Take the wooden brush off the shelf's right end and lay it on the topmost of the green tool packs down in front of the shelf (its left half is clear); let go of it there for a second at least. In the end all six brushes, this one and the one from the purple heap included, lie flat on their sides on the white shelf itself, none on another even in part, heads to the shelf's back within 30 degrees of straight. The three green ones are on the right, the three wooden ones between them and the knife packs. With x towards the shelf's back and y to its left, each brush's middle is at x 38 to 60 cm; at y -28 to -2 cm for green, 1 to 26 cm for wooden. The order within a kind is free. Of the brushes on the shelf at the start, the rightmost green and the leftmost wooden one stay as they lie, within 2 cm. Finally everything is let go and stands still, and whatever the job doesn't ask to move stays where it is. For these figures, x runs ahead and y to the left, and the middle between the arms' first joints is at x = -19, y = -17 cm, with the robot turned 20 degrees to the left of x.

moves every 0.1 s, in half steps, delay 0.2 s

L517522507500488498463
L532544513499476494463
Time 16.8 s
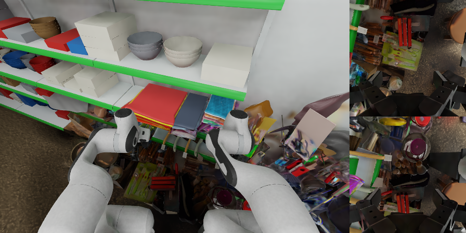C547 R561697356499600498492498400085e553611239 L444695362499600502496501400085e438612243

L546560519499470494466
L542556520501470494476
L542548520501472494485
L541550518501472494495
L542554520501472494500
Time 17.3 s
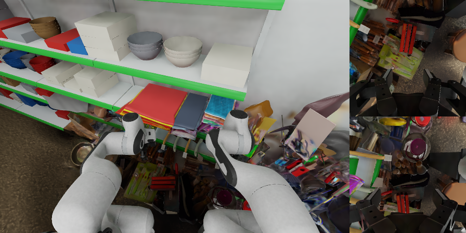C547 R561697356499600498492498400085e553611239 L453707366504600502521501402048e440609251

L542552520503472493500
L541552518503472493500
L543552517503472493500
L546552519503472493500
L544552519503472493500
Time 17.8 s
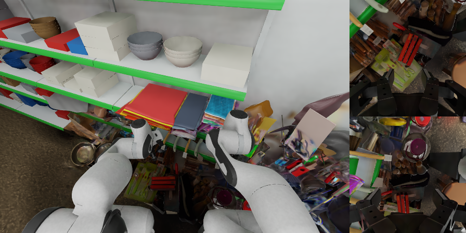C547 R561697356499600498492498400085e553611239 L463720370509599505546500411047e442606262

L542552520503474493500
L544552519505474493500
L544552519505472493500
L546552519505474493500
L546550519507474493500
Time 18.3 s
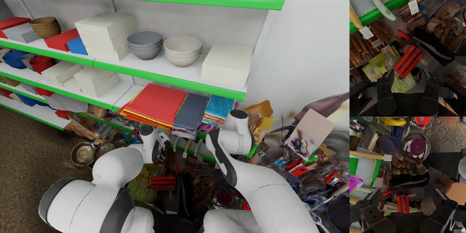C547 R561697356499600498492498400085e553611239 L474733375513599511566500425047e445604276

L546548521509474494500
L546548521509476494500
L546548521509478492500
L547546525513480492500
L551544526515482490500
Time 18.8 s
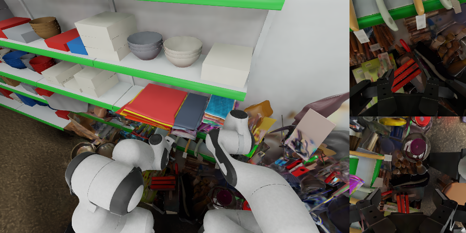C547 R561697356499600498492498400085e553611239 L486746380515597521581500442047e450606294

L553540528516484489500
L550536532517486491500
L553528538517486491500
L555524540517486491500
L544518544517490491500
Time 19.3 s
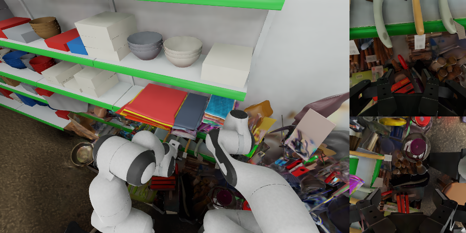C547 R561697356499600498492498400085e553611239 L499755387519591537589500454047e457613313

L538514536515492493500
L531510527511494494500e532526523
L517504517506496499500
L514502514504498499500
L513502516506496497500
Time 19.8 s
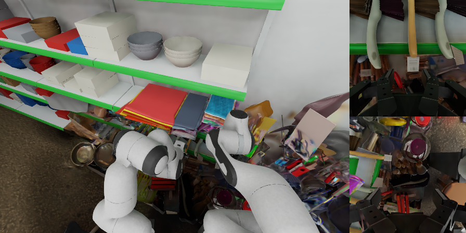C547 R561697356499600498492498400085e553611239 L507758394521585548592500460047e465620322

L515504518506498497500
L514506512506498497500
L512502510
L510502513504498499500
L510504513504498499500
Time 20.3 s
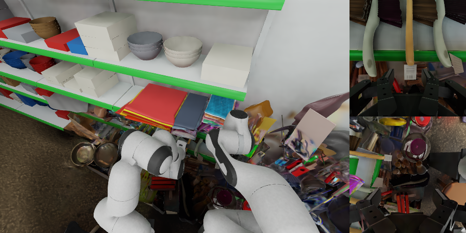C547 R561697356499600498492498400085e553611239 L511758398522582552592500461047e469623324

L512502512
L505502505
hold
hold
hold
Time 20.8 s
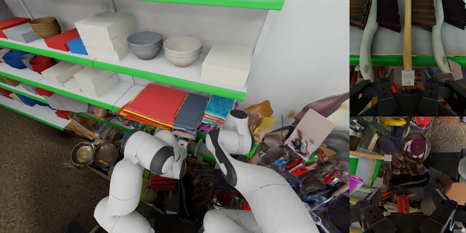C547 R561697356499600498492498400085e553611239 L513758400522581554592500462047e471625326

hold
L507512519
L517524540
L523534553
L520534549
L514524536
L513520528
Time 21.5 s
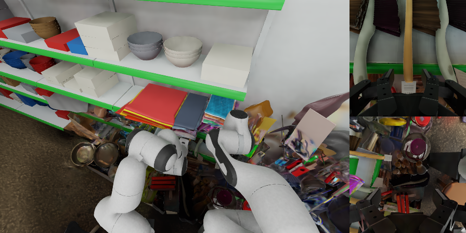C547 R561697356499600498492498400085e553611239 L516764408522581554593500462047e473630330

L509514517502500500460
L506510511502500500460
L501504504502500500460
L501500504500500500466
L502500502500500498476
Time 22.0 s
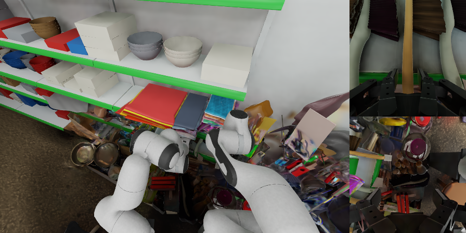C547 R561697356499600498492498400085e553611239 L518767412522581554593500462029e475635333

L500500500500500498483
L497490492500500500483e504490487
L493482485500500500483e503480479
L489470467
L485464458
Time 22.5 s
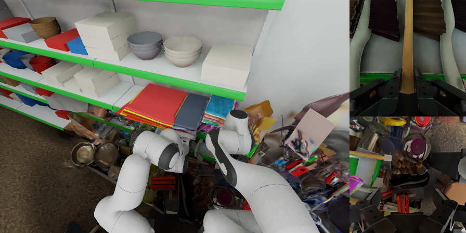C547 R561697356499600498492498400085e553611239 L517767411522581554593500462017e475634332

L481468457
L486474462
L489480471
L493486485
L496488488
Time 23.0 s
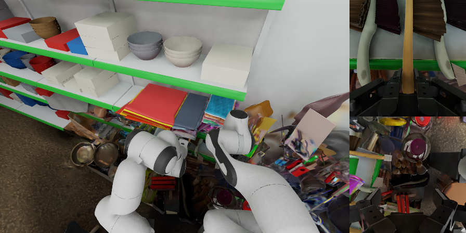C547 R561697356499600498492498400085e553611239 L514760402522581554592500462017e473626326

L496490488
L495490483
L493488485
L496488487
L496488488
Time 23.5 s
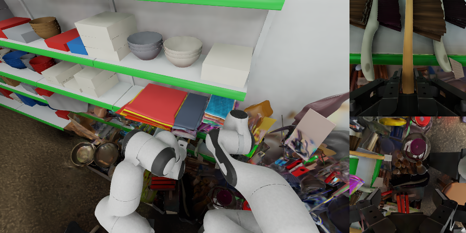C547 R561697356499600498492498400085e553611239 L512758398522581554592500462017e471624323

L496490487
L499492492e506492485
L500494498e508496489
L502496500
hold
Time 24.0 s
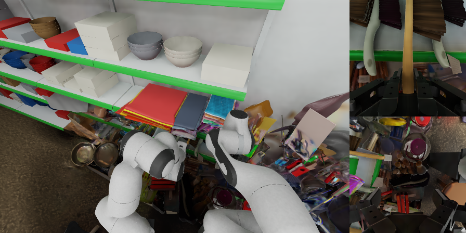C547 R561697356499600498492498400085e553611239 L511756396522581554593500462017e471622321

hold
hold
hold
hold
hold
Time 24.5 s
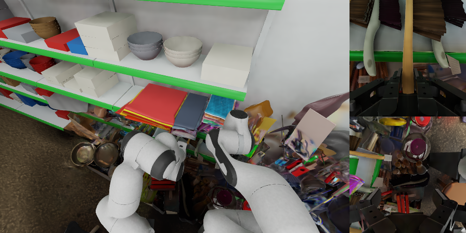C547 R561697356499600498492498400085e553611239 L511756396522581554593500462017e470621320

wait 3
L473496506
L447490511500502500490
L426490518
L432492519
L442498519
L442498519500502500490
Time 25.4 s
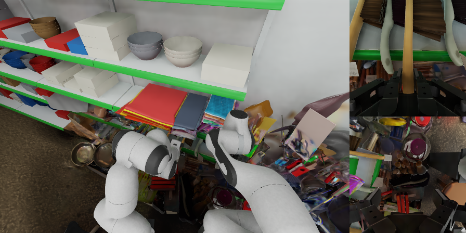C547 R561697356499600498492498400085e553611239 L498754399522581554592500462017e463620322

L437498522
L437498524
L439500526
L439500526
L440500528
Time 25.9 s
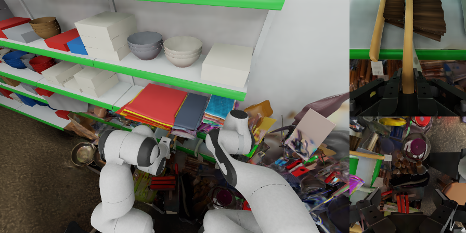C547 R561697356499600498492498400085e553611239 L482754405523581554592500461017e452619326

L440500528
L440502528
L442504530
L442504530
L442504532e439510510
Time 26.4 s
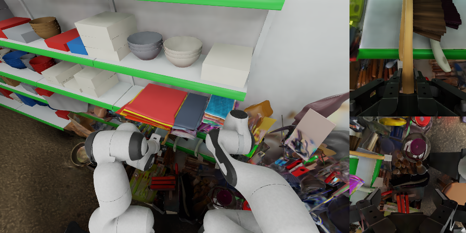C547 R561697356499600498492498400085e553611239 L466754411522581554592501461017e440620328

L440504532e437512508
L438506532
L442510532
L449510535
L469508523
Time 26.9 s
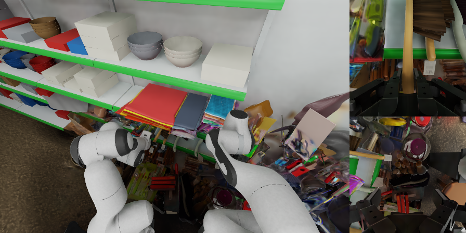C547 R561697356499600498492498400085e553611239 L450754419522581554592501461017e427623330

L487520522
L504532522
L500536526
L495530521
L500522512
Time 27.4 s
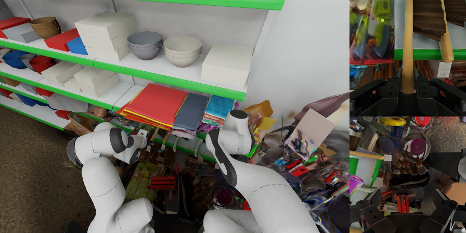C547 R561697356499600498492498400085e553611239 L446759424523581554592500461017e422627333

L506520509e496518515
L504520510e494516513
L499518506
L499516506
L502516510
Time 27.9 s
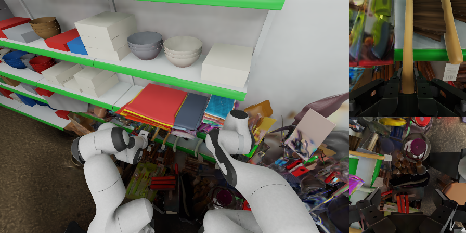C547 R561697356499600498492498400085e553611239 L446765426523581554592500461017e421632338

L503516508
L501510506500502500530
L499504504500502500530
L499502504500500500530
L498506500498500500521
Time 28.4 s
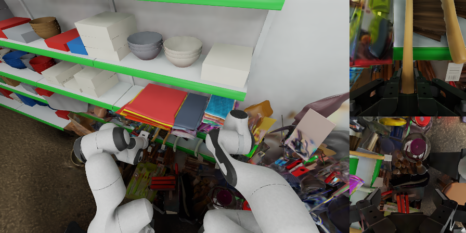C547 R561697356499600498492498400085e553611239 L447766427524581554592500460027e421634340

L502506500498500500512
L500506500
L498504500
hold
hold
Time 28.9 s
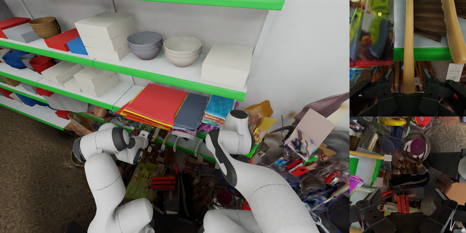C547 R561697356499600498492498400085e553611239 L446767427524581554592500460048e420634340

hold
hold
R496524487500494486463 L497476492
R493546471499490472463 L495452483
R488566463500488464466 L501438469
R491564467502486463476 L508446462498498500500
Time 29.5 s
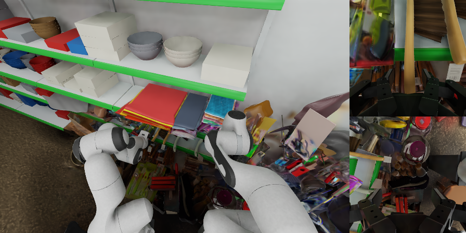C547 R560699355506600498495498400077e552611239 L446765427523581554592500460048e421633339

R496560478502486465485 L537474464498494500500
R497562482502484465494 L555492467500492500500
R500566490505484467500 L568500471500490500500
R502568498505482469500 L564500471500490500500
R506568511506480473500 L551498476500490502500
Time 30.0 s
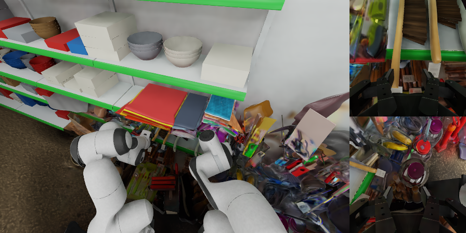C547 R559716348537593502508499400048e547613237 L454756419521581554593499464048e429623331

R511566518506482475500 L557500475502490502500
R515562530507482479500 L560504472502490500500
R516558536505480481500 L559502474500490500500e552498494
R520550545504480487500 L557502479500492502500
R520548549504482489500 L558502482500492502500
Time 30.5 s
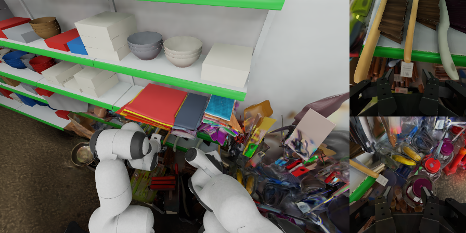C547 R561733352557581516528499404048e540608253 L471757412516581556596499473048e447622330

R521544555505482493500e513484617 L565504485502492500500
R521544555505480493500e533488618 L563506492502492500500
R521542555505476493500 L561510500
R521542555505472495500 L561510504502496502500
R521540551505468495500 L535506506
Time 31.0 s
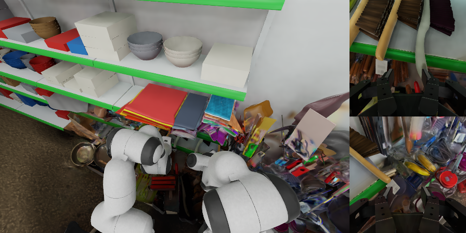C547 R567745365559576529545499411048e543605278 L488758408513581558598500479048e459623329

R522536547503466495500 L507502505
R511522529502480498500 L490498504
R510516525502478500500 L494498501
R508514525504472497500 L501498496
R511516518504478501500
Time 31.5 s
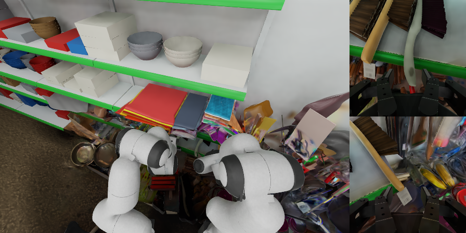C547 R570751375552573544566498425048e556606295 L492759409512580558598500480048e465625329

R512516514500480502500
R505508519500474500500 Le509498494
R507510515500476502500 Le511498492
R512512510500478502500
R504508513502476500500
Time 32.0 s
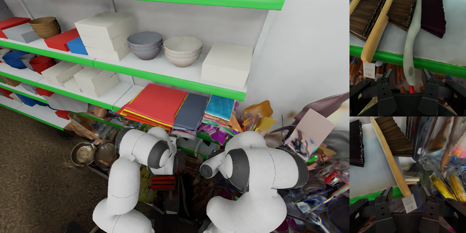C547 R573755379541572555581499441048e561608299 L492759409512580558598500480048e465625329

R504506512502476500500
R508508511500472502500
R508506511498466502500
R507504507500478502500
R502502502500494502500
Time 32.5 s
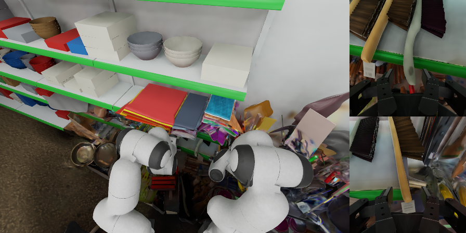C547 R574756382526572564593499463048e566609301 L492759409512580558598500480048e466625328

R494502501
R496502501
hold
hold
R502514512500494500500 L505512517502500500500
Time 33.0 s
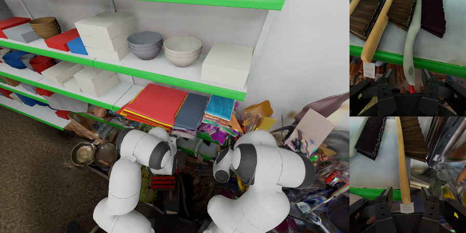C547 R574756382524572565594500466048e569610303 L492759409512580558598500480048e466626329

R504526522500488500500 L507522533506500499500
R506536527500488500500 L510532547506500499500
R510536525500492500500 L507534545506500497500
R504530522 L506526536
R503528518500496500500 L507522529
R504522512500496500460e543522513 L507518517502500502460
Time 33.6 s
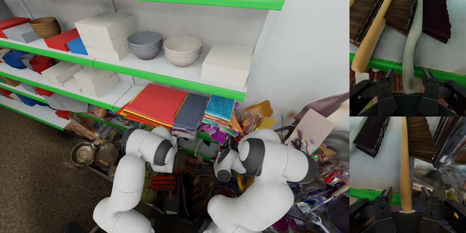C547 R575764388519572567596500473048e578615308 L494765418513578561598499480048e469632335

R501514508500498500460e537518504 L506510513502500500460
R502506502500500500460 L499504506500500500460
R500500500500500500465 L498502502500500500465
R496498501500500500475 L498502502500500500475
R500500500500500500483 L500500500500500500478
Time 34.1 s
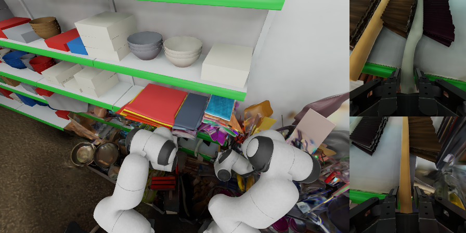C547 R577767389519572567596499474017e584619311 L494767420513578561598500480022e471635336

R500500500500500500483 L500500500500500500478
R500500500500500500483 L500500500500500500478
hold
R500492498 L502494498
R500486498 L505490495
R497472494 L511484490
R493462493 L514482488
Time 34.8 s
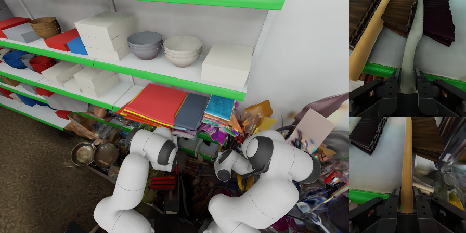C547 R576766389519572566596499474017e583618310 L495767420513578561598500480022e471635336

R494472491e487482472 L511488490
R492480489502502502490e494488477 L507492493
R494488489 L503494493
R490486489500504500490 L505494493
R487482494 L507494493
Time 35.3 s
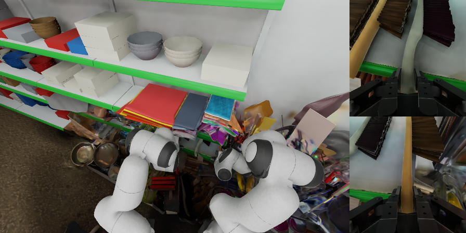C547 R575761386519572566596500473017e579614305 L497764417513578561598500480022e472633333

R490484491 L505494495e516496487
R494488491502502500490 L503494495e518496485
R495488493 L505494495
R493488493e490492485 L503494495
R497490496e498496488 L500496500
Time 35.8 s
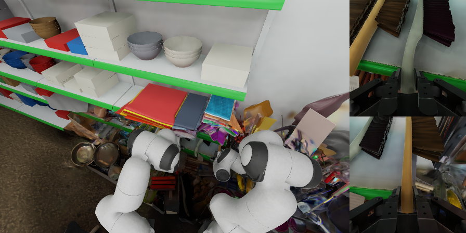C547 R573758385520572566596500471017e575612303 L499764416513578561598500480022e474632331

R502496498
hold
hold
hold
hold
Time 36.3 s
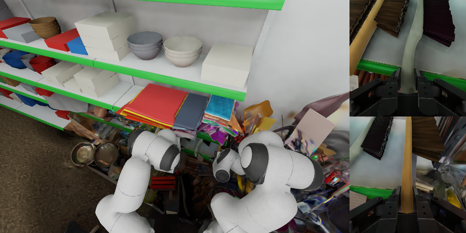C547 R572757384520572566596500471017e574611301 L499763416513578561598500479022e476632330

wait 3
L524500496
L545500493
L539500494
L530506497502498500490
L519508503
L535508500
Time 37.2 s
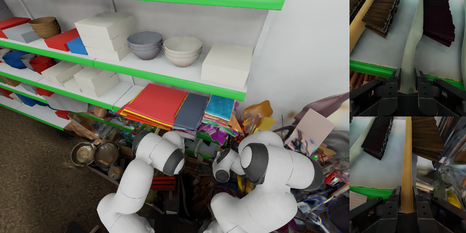C547 R572757384520572567596500471017e574611301 L506763414513578562598499480022e480632327

L528504497e530508483
L511508502e522510488
L505512503
L514516500
L516512501
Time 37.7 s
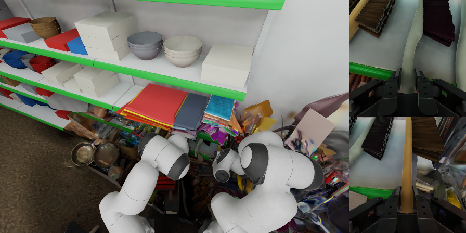C547 R572757384520572567596500471017e574611301 L511764414513577562598500480022e485634325

L512508502
L511510502500498500490
L511510502
L509508503500498502526
L502504502500500502526
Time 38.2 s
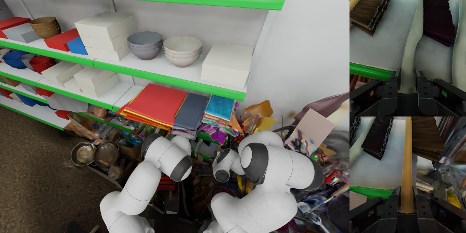C547 R572757384520572567596500471017e574611301 L515767414512577562598499481022e488637325

L498502502500500500526
L498504500500500500517
L498504500500500500508
L500504498
hold
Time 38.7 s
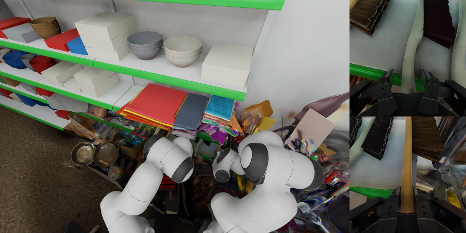C547 R572757384520572567596500471017e574611301 L515767414512577563598500482048e489637324

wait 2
L496482478
L493460457
L493458455
L485466456
L477476459
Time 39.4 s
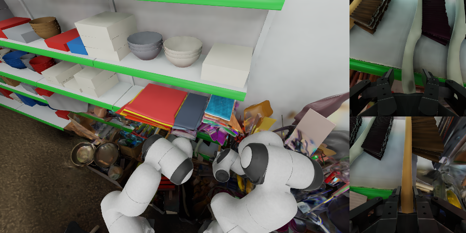C547 R572757384520572567596500471017e574611301 L514761407512577563598500481048e487633321

R474500492500510500490 L455474461496498501500
R447500484500518500490 L444474467494496501500
R425498478502518498490 L433482487494496501500e462466488
R430496479502518498490 L434486493494496501500
R442500481502520498490 L436488492492496501500
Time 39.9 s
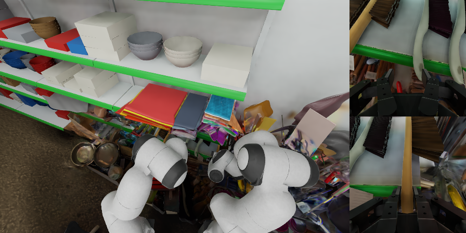C547 R563757382526572565592501462017e570610302 L503756400510579561599500484048e480624315

R438502482500520498490 L436484494492498501500
R434502480500518500490 L435484500492498501500
R434502480500518500490 L431484501490498502500
R436502482500520500490 L436484502488498502500
R434504480500520500490 L438480502488498500500
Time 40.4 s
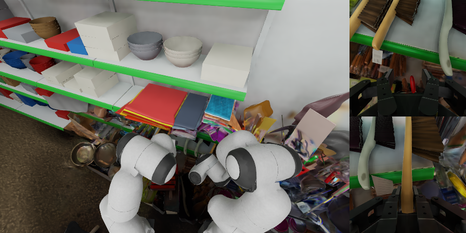C547 R547757376537571560584501446017e561610304 L486753400507583556599501487048e469617314

R432504483500520500490 L436482504488498500500
R434504482500520498490 L436482502488498502500
R434506480498520500490 L438482504486500502500
R434506482498520500490 L440480506486500500500
R436506482498520500490 L437480508486498500500
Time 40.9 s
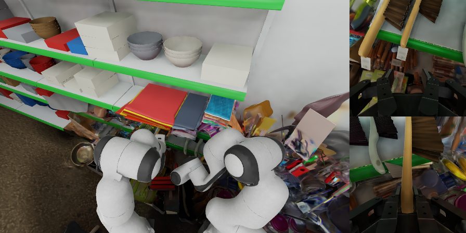C547 R532757371547571553574500433017e560613312 L471749401505587548599500489048e457612311

R434506482498522500490 L435478509486498502500
R432508481498522502490 L444482507486500502500
R434508482498522500490 L440480508488500500500
R436512480498522500490 L435480509490500500500
R436512480498522500490 L438480506490502500500
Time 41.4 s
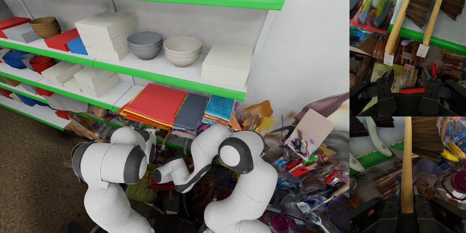C547 R515759366555572542561500420017e556621324 L455744403503593538600500491048e447608305

R436512482498522502490e454534532 L442482507490502500500
R436514482498522502490e452534528 L439482510490502500500
R434516482498518502490 L437480508490502502500
R434520482498514502490 L438480508492502501500
R437524488498510502490 L438480508492502501500
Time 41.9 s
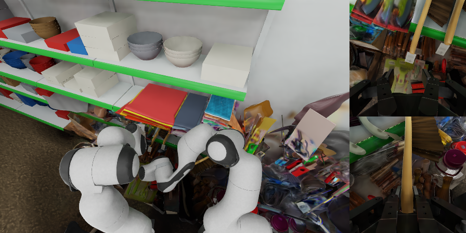C547 R497761359561574530543501410017e544631334 L436739406503596529599500490048e441607302

R438524492498508502490 L437482508492502499500
R438526492498502500490 L438482508492502499500
R438528492 L438482508494502499500
R439532496498496500490 L438484508494502501500
R437534500500494502490e448534502 L438484508494502501500
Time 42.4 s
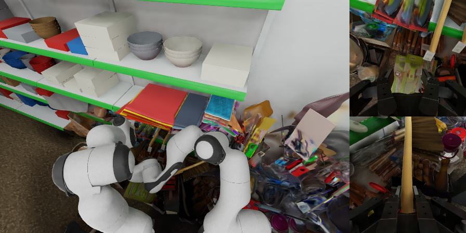C547 R481767356561575526539500408017e533641338 L419734408503597524599500489048e438607302

R440536504500488502490e449532498 L437484510492502499500
R439536502500486500490 L437484508492502499500
R439540502498484500490 L437482510494502499500
R442542507498482500490 L439484510496504501500
R443542509500478502490 L464492506
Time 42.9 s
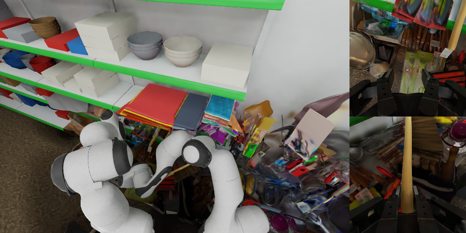C547 R467774355557576531547500412017e522648339 L404730410502598519599500487048e436607304

R442542507500476502490 L490498502
R443544509500474500490 L510502500
R443546511500474500490 L504500499
R443546513500472500490e459534486
R445546511500470500490e461530484
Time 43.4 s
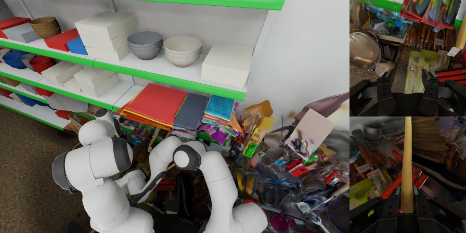C547 R450785356548577542567500425017e512659338 L398728411502598517599500486048e435608306

R445546513500468500490
R445548513500468500490
R448550515500470502490
R446550515500468502490
R445550513500468500490
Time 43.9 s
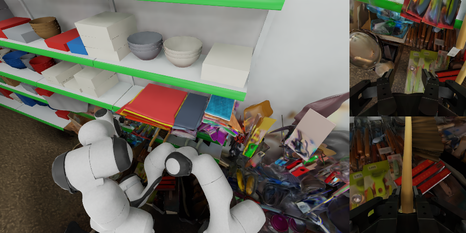C547 R436795358534578553585500447017e504667335 L398728411502598517599500486048e435608306

R447550513500470500490
R447550513500470500490
R447550511500470500490
R449552510502472500490
R449556508502472500490
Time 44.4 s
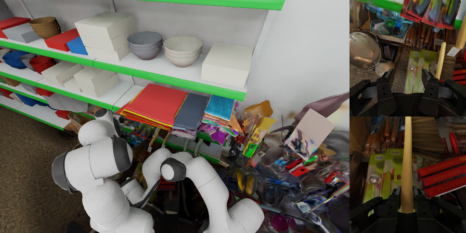C547 R422806360517578560596500473017e499677332 L398728411502598517599500486048e435608306

R453558508500476500490
R457560507500478500490
R476564500500494500490e475556470
R492570489502510502490e471558460
R503570481502514500490
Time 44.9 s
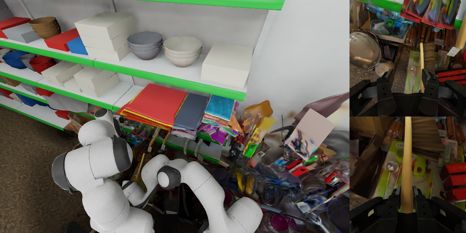C547 R412820360506578562600500490017e495690328 L398728411502598517599500486048e435608306

R501570484502510500490
R505562493500506498490
R502552498
R497534494e485526468
R499528494e483516468
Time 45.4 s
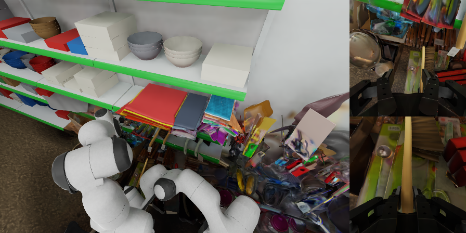C547 R412835356512578561598500482017e490702321 L398728411502598517599500486048e435608306

R499522496
R502516498
R504514501500500500530
R504512501500500500530
R502510500500500500530
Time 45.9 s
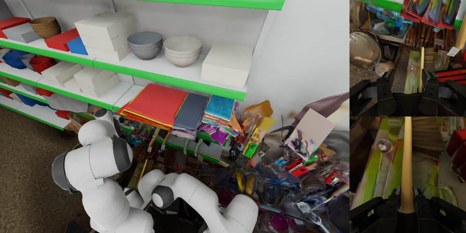C547 R412838355512578562598500482017e488705316 L398728411502598517599500486048e435608306

R502508500500500500521e494500491
R503494504500500500512e493484495
R503480508
R503478506
R507482505
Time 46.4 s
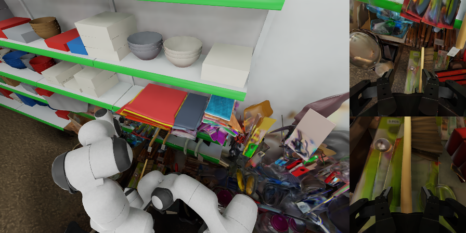C547 R412837356512577562598500481048e488704315 L398728411502598517599500486048e435608306

R509490503
R505484503
R503482504e494474499
R507488503e493476497
R505488503
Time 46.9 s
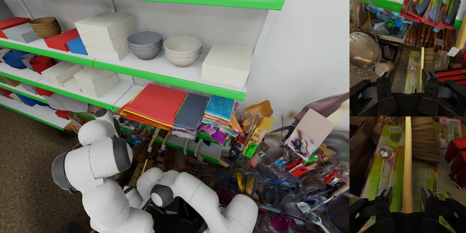C547 R412833357512578562598500481048e487699317 L398728411502598517599500486048e435608306

R503488504
R505492503
R504498501
R506502499
R504502499
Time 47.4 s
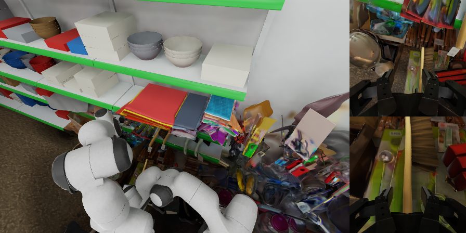C547 R412830358512578562598500481048e487696317 L398728411502598517599500486048e435608306

hold
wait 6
R500522498498498500500
R497544496496498501500
R498552498
R494540501
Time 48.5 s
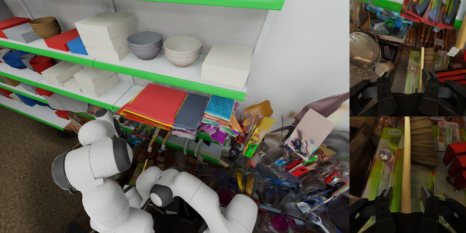C547 R413834357511579560598500482048e487698317 L398728411502598517599500486048e435608306

R492520499502500502460
R494512499500500500460
R498508500500500500460e494506487
R498504502500500500465e494502489
R496500501502500500475
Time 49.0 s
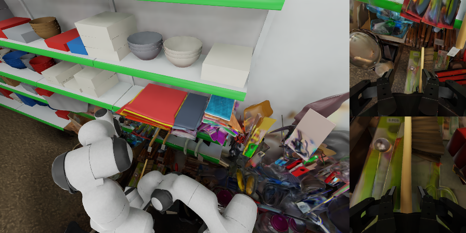C547 R413840357511579560598500482025e487705314 L398728411502598517599500486048e435608306

R498500498500500500483
R501486506500500500483
R499474508500500500483
R503448516
R505432519
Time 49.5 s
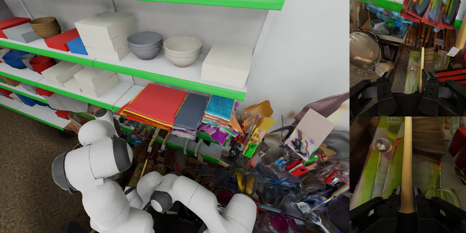C547 R412838358511579560598500482017e487703315 L398728411502598517599500486048e435608306

R508454513
R507486503
R503510493
R497504496
R494494503
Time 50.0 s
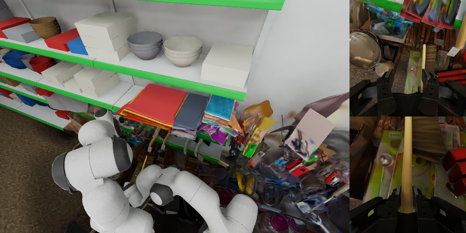C547 R413830361511579560598500482017e487694318 L398728411502598517599500486048e435608306

hold
hold
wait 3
R491468497484502503490
R485436492471504507490
R491400493467508507490
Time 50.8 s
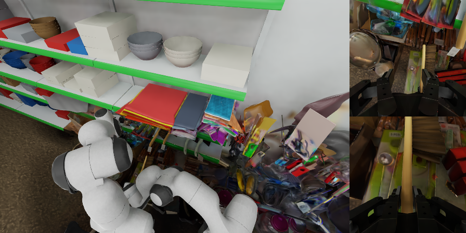C547 R412829360511580558598500481017e488690320 L398728411502598517599500486048e435608306

R511396494472512504490
R525406480482514501490
R530404483490516502490
R539402488500518500490
R544404487502518498490e527404490
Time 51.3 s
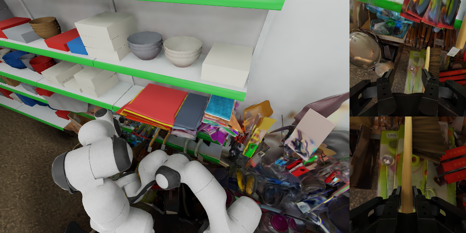C547 R413806359512591540596500471017e495672327 L398728411502598517599500486048e435608306

R551408488507520495490e523408478
R549408488510520496490
R555410491513520494490
R557414491513520492490
R563416500515520490490
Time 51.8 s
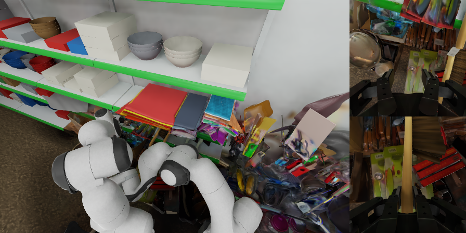C547 R424781357521588543589500455017e502649324 L398728411502598517599500486048e435608306

R563420504513516492490
R563436514509512494490
R558448521507508495490
R553462526505504495490
R549466526503502495490
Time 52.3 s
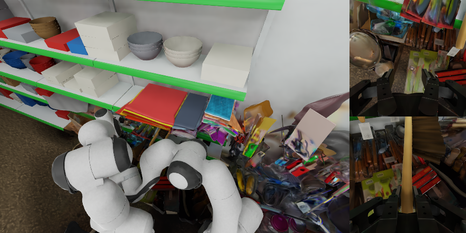C547 R440761359534580549581500442017e509633317 L398728411502598517599500486048e435608306

R550470532502500498490
R551474538502500500490
R549482541502498500490
R548486543502494500490
R544488548502492500490
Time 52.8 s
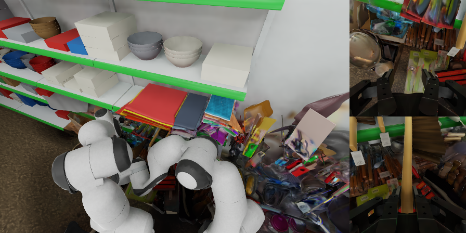C547 R454753367538577551580500440017e517626315 L398728411502598517599500486048e435608306

R545492549500492500490
R545496549500492500490
R541498550500492500490
R541500552498490502490
R539502554498488502490
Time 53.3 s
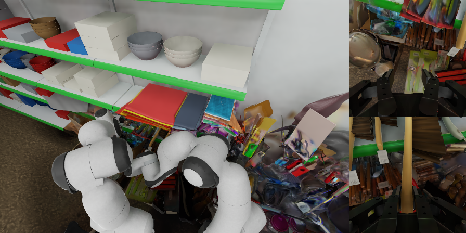C547 R466751380536577553583500444017e525622315 L398728411502598517599500486048e435608306

R539506554498488502490e519494505
R539508554498488500490
R530508548498488502490
R527506542498490502490
R522506533498492502490
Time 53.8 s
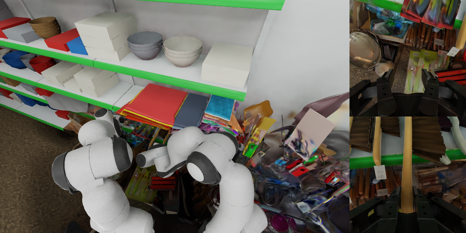C547 R477752395530578555588500452017e530621317 L398728411502598517599500486048e435608306

R509504517
R505504515500496500490
R505506517498494500490
R508506523
R507506519
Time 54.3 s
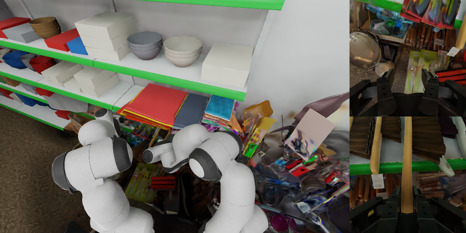C547 R481753400528578556590500456017e532621319 L398728411502598517599500486048e435608306

R504504513500496500490
R500504512
R504504513498496500490
R505506515498496500490
R501504508
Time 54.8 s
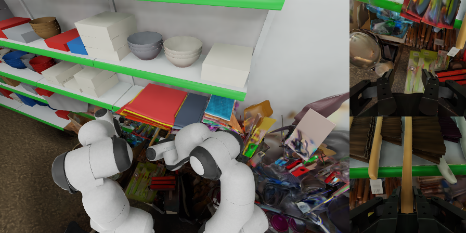C547 R484754404526579556591500458017e534622320 L398728411502598517599500486048e435608306

R497502505
R494502501
R496500501
hold
hold
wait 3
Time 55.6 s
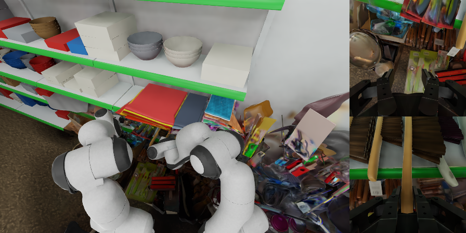C547 R484754405525579556591500459017e534622321 L398728411502598517599500486048e435608306

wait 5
R503502508502498500490
R507504515
R509522519
R507534515
R504538510
R501518506
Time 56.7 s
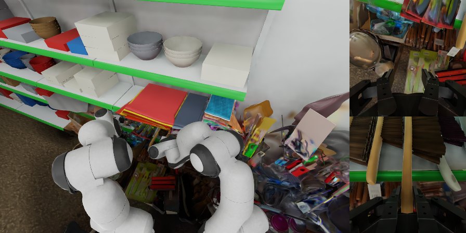C547 R486758408525579556592500460017e534624323 L398728411502598517599500486048e435608306

R501510504
R500512502
R500518500
R500516502
R499512504
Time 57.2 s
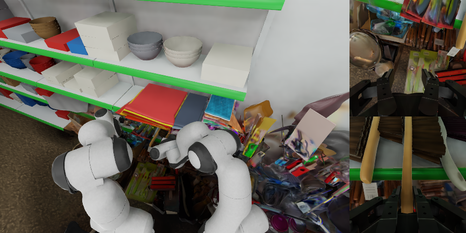C547 R486763408525579556592500460017e533627327 L398728411502598517599500486048e435608306

R501514504
R500514502
R500508500500500500530
R500502500500500500530
R500500500500500500530
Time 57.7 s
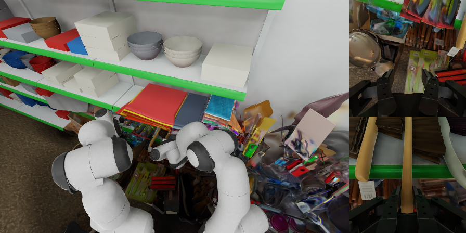C547 R486766409525579556592500460018e532629329 L398728411502598517599500486048e435608306

R500500500500500500521
R500500498500500500512
hold
hold
hold
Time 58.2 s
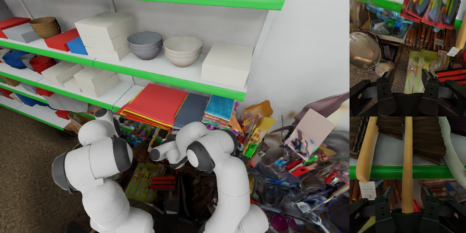C547 R486766409525579556592500460048e532629329 L398728411502598517599500486048e435608306

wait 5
R490490477
R480478455
R473472435
R476476437
R480496440
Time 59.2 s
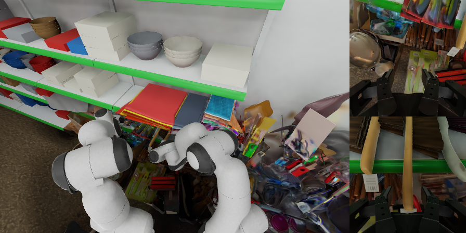C547 R482762401524579556592500460048e531627325 L398728411502598517599500486048e435608306

R482506442
R493522442502496500500
R503532445
R517542453502494500500
R520546460500494500500
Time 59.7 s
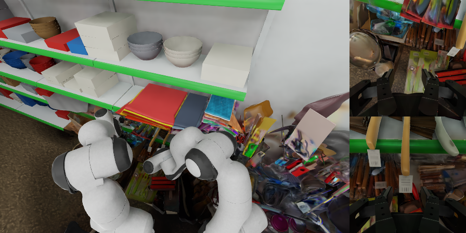C547 R479765386523579557592500462048e529624321 L398728411502598517599500486048e435608306

R519550465502494502500
R521552464502492500500
R523552466502492500500
R523550468502494500500
R523552468500492502500
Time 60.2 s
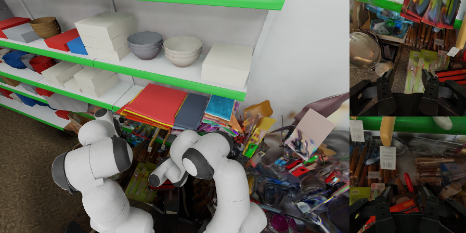C547 R485778375521578559594499467048e526627323 L398728411502598517599500486048e435608306

R521554466502492502500
R521552466502492502500
R521552468502492500500
R519552467502490500500
R519552469502490502500
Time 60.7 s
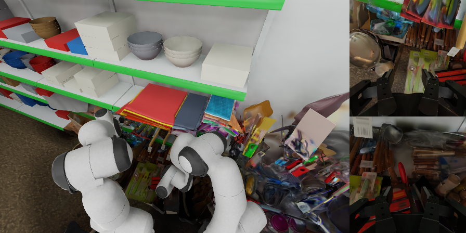C547 R492791366517578560596500474048e523634328 L398728411502598517599500486048e435608306

R519554465502488502500
R519552465502488502500
R521552464502488502500
R519550465500488502500
R521548464500490502500
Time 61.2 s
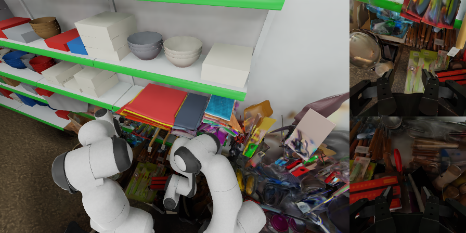C547 R497804356511578562599500483048e518643333 L398728411502598517599500486048e435608306

R520548462502490502500
R522548460502490500500
R522548458502490502500
R520548462500490502500
R520550462500490502500
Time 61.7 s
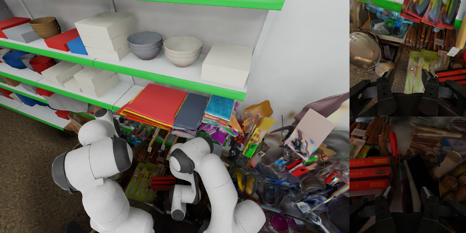C547 R504816346506577563600499492048e514655337 L398728411502598517599500486048e435608306

R521554464500490502500
R515556469502490502500
R508536485500494502500
R502534489500494502500
R501532492500494502500
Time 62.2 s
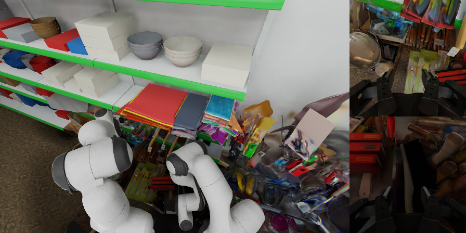C547 R510828337501577564600499500048e509668339 L398728411502598517599500486048e435608306

R508542485502494502500
R502528489
R497520496500496502500
R496520499
R500526498500496502500e485524492
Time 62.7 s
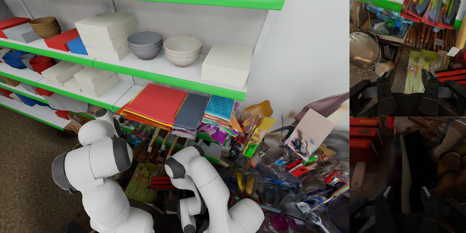C547 R512834335498576565600499504048e507677339 L398728411502598517599500486048e435608306

R499524496e482524491
R495518497
R495516495500496502500
R500518498
R500518498
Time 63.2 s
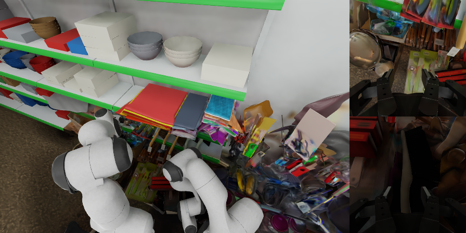C547 R512839335496576565600500507048e505680338 L398728411502598517599500486048e435608306

R496510499
R493504497
R495502497
R495502497
R495502497
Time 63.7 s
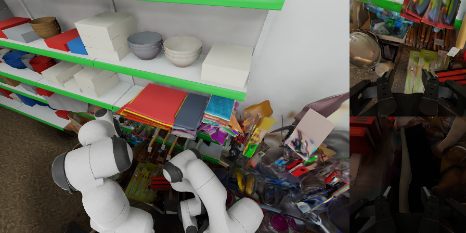C547 R513840335495576565600500507048e505683338 L398728411502598517599500486048e435608306

R495502497
R496502499
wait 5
R498508486496494499500
R496514472492490499500
R498530478494494499500
R499538496
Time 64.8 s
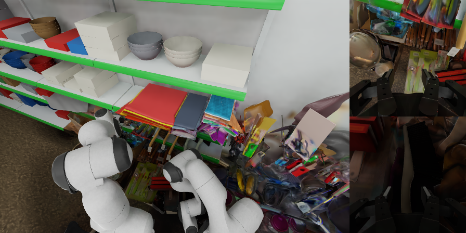C547 R512842332493578562599500511048e504685338 L398728411502598517599500486048e435608306

R499544504e483540484
R500538502e481534483
R498522500500498500460
R500512500500500500460
R504504501500502500460
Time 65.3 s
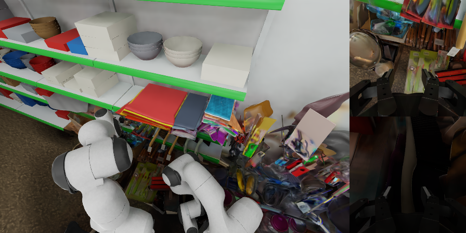C547 R511851331492578562599500512044e503691336 L398728411502598517599500486048e435608306

R502502502500500500465
R500500502500500500475
R500500500500500500479
R500486500500500500479
R500474500500500500479
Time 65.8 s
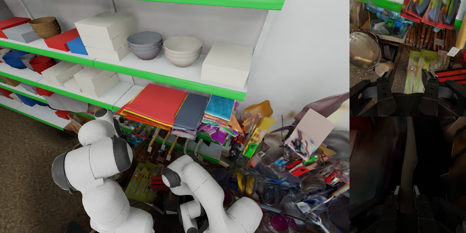C547 R512851331492578562599501512021e502691336 L398728411502598517599500486048e435608306

R498452500
R496440499500504500490
R495434497500506498490
R496436499502506498490
R498462500
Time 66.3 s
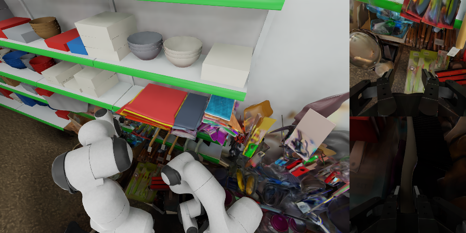C547 R511841330493578562600501510021e502684336 L398728411502598517599500486048e435608306

R502486498
hold
hold
hold
hold
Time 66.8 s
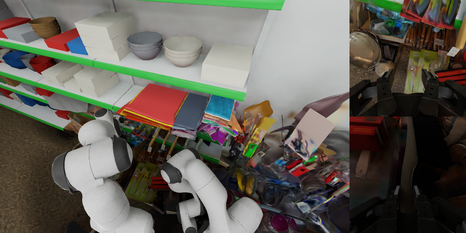C547 R510836330494578562600500509021e503675335 L398728411502598517599500486048e435608306

R500456502502508500490
R500412502504514499490
R504380497508520501490
R509384494510524500490
R517398495512528498490e533416489
R516396497512530498490e538414486
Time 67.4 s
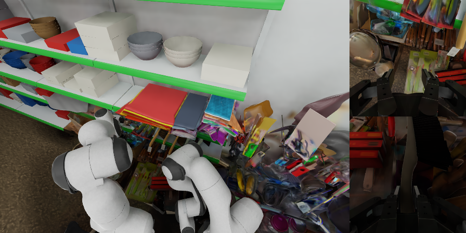C547 R512817331503575566600501495021e506660333 L398728411502598517599500486048e435608306

R520392501513534496490
R522394498515534495490
R523396504515532493490
R530398511513532494490
R541410530509532494490
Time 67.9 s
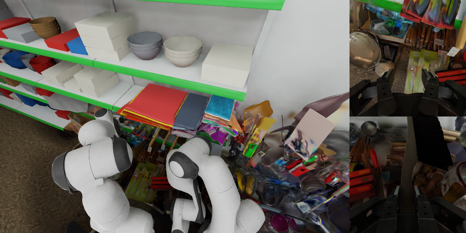C547 R516794331524567571595500468021e514640327 L398728411502598517599500486048e435608306

R543422538506528497490
R542446544502520498490
R537460543500514500490
R536476547500510500490
R539482552498508500490
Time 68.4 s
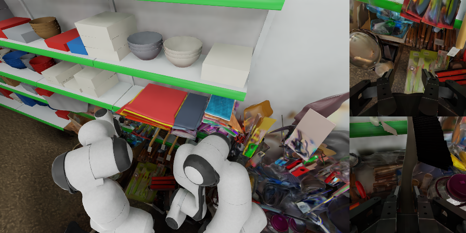C547 R527773341543561567584500445021e527621316 L398728411502598517599500486048e435608306

R537486555496504503490
R536484557495502505490
R533484555495500505490
R533482555495498505490
R532484558495496505490
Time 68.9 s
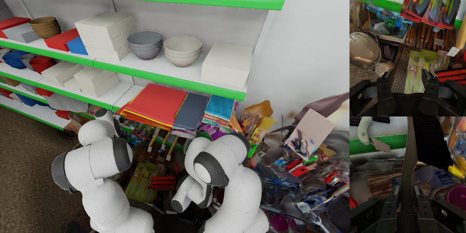C547 R536770354546563563581500441021e537616313 L398728411502598517599500486048e435608306

R532484558493494505490
R530484558491490506490
R528482558491488508490
R528482560491488508490
R528486560489488508490
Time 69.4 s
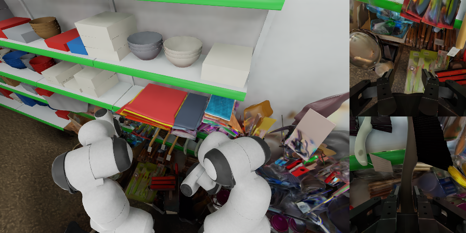C547 R545765370539569561584500446021e546612309 L398728411502598517599500486048e435608306

R514492536493492505490
R511498533495494505490
R509502529494492503490
R515500540492492503490
R515500528494496503490
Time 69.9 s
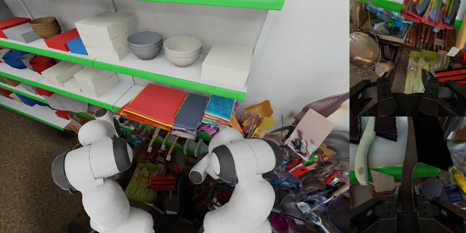C547 R550763380532574559588500452021e552611309 L398728411502598517599500486048e435608306

R503508516498496502490
R496514511
R501516516498498502490
R503512518
R502508514498496502490
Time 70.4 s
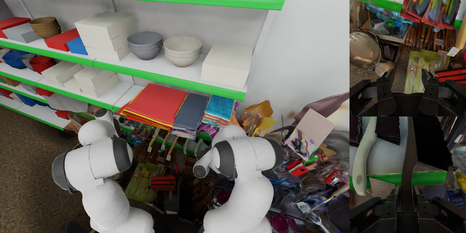C547 R552765386529576558589500455021e554613313 L398728411502598517599500486048e435608306

R502510512
R502510510498498500490
R502508510
R499504506498498500527
R498504500498500502527
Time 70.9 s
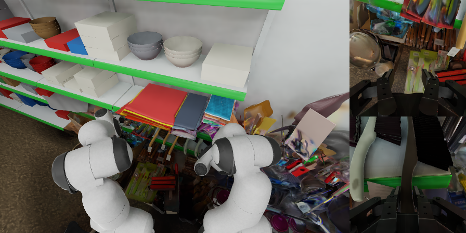C547 R553767389528577558590500457021e555615316 L398728411502598517599500486048e435608306

R498504498498500502527
R498502500500500500518
R498502500500498500509
hold
hold
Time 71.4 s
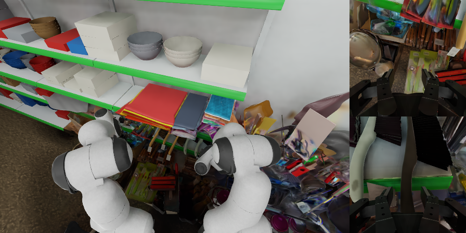C547 R553767389528577557590500457047e555616317 L398728411502598517599500486048e435608306

hold
R492484487
R488466476
R481446458
R479440449
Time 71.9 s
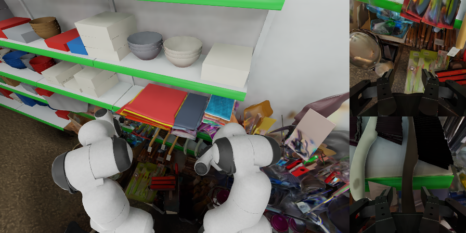C547 R552765387527578557590500457047e555614313 L398728411502598517599500486048e435608306

R480454451
R483462458
R484468462
R483468460
R490478473
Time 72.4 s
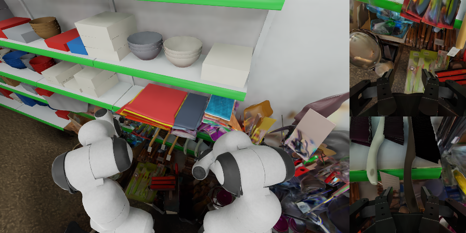C547 R547754377527578557590500457047e552607297 L398728411502598517599500486048e435608306

R498492488
hold
hold
hold
hold
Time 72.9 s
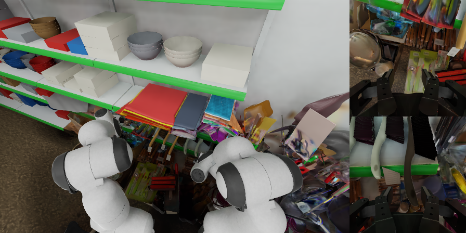C547 R545751373527577557590500457047e552605290 L398728411502598517599500486048e435608306

hold
hold
hold
hold
hold
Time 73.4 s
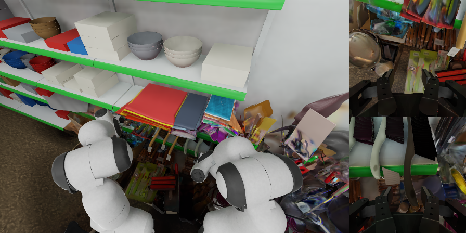C547 R545751373527577557590500457047e552605291 L398728411502598517599500486048e435608306

hold
hold
hold
hold
hold
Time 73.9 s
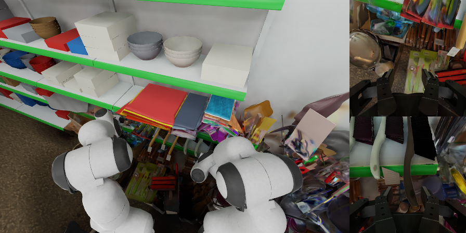C547 R545751373527577557590500457047e552605291 L398728411502598517599500486048e435608306

done
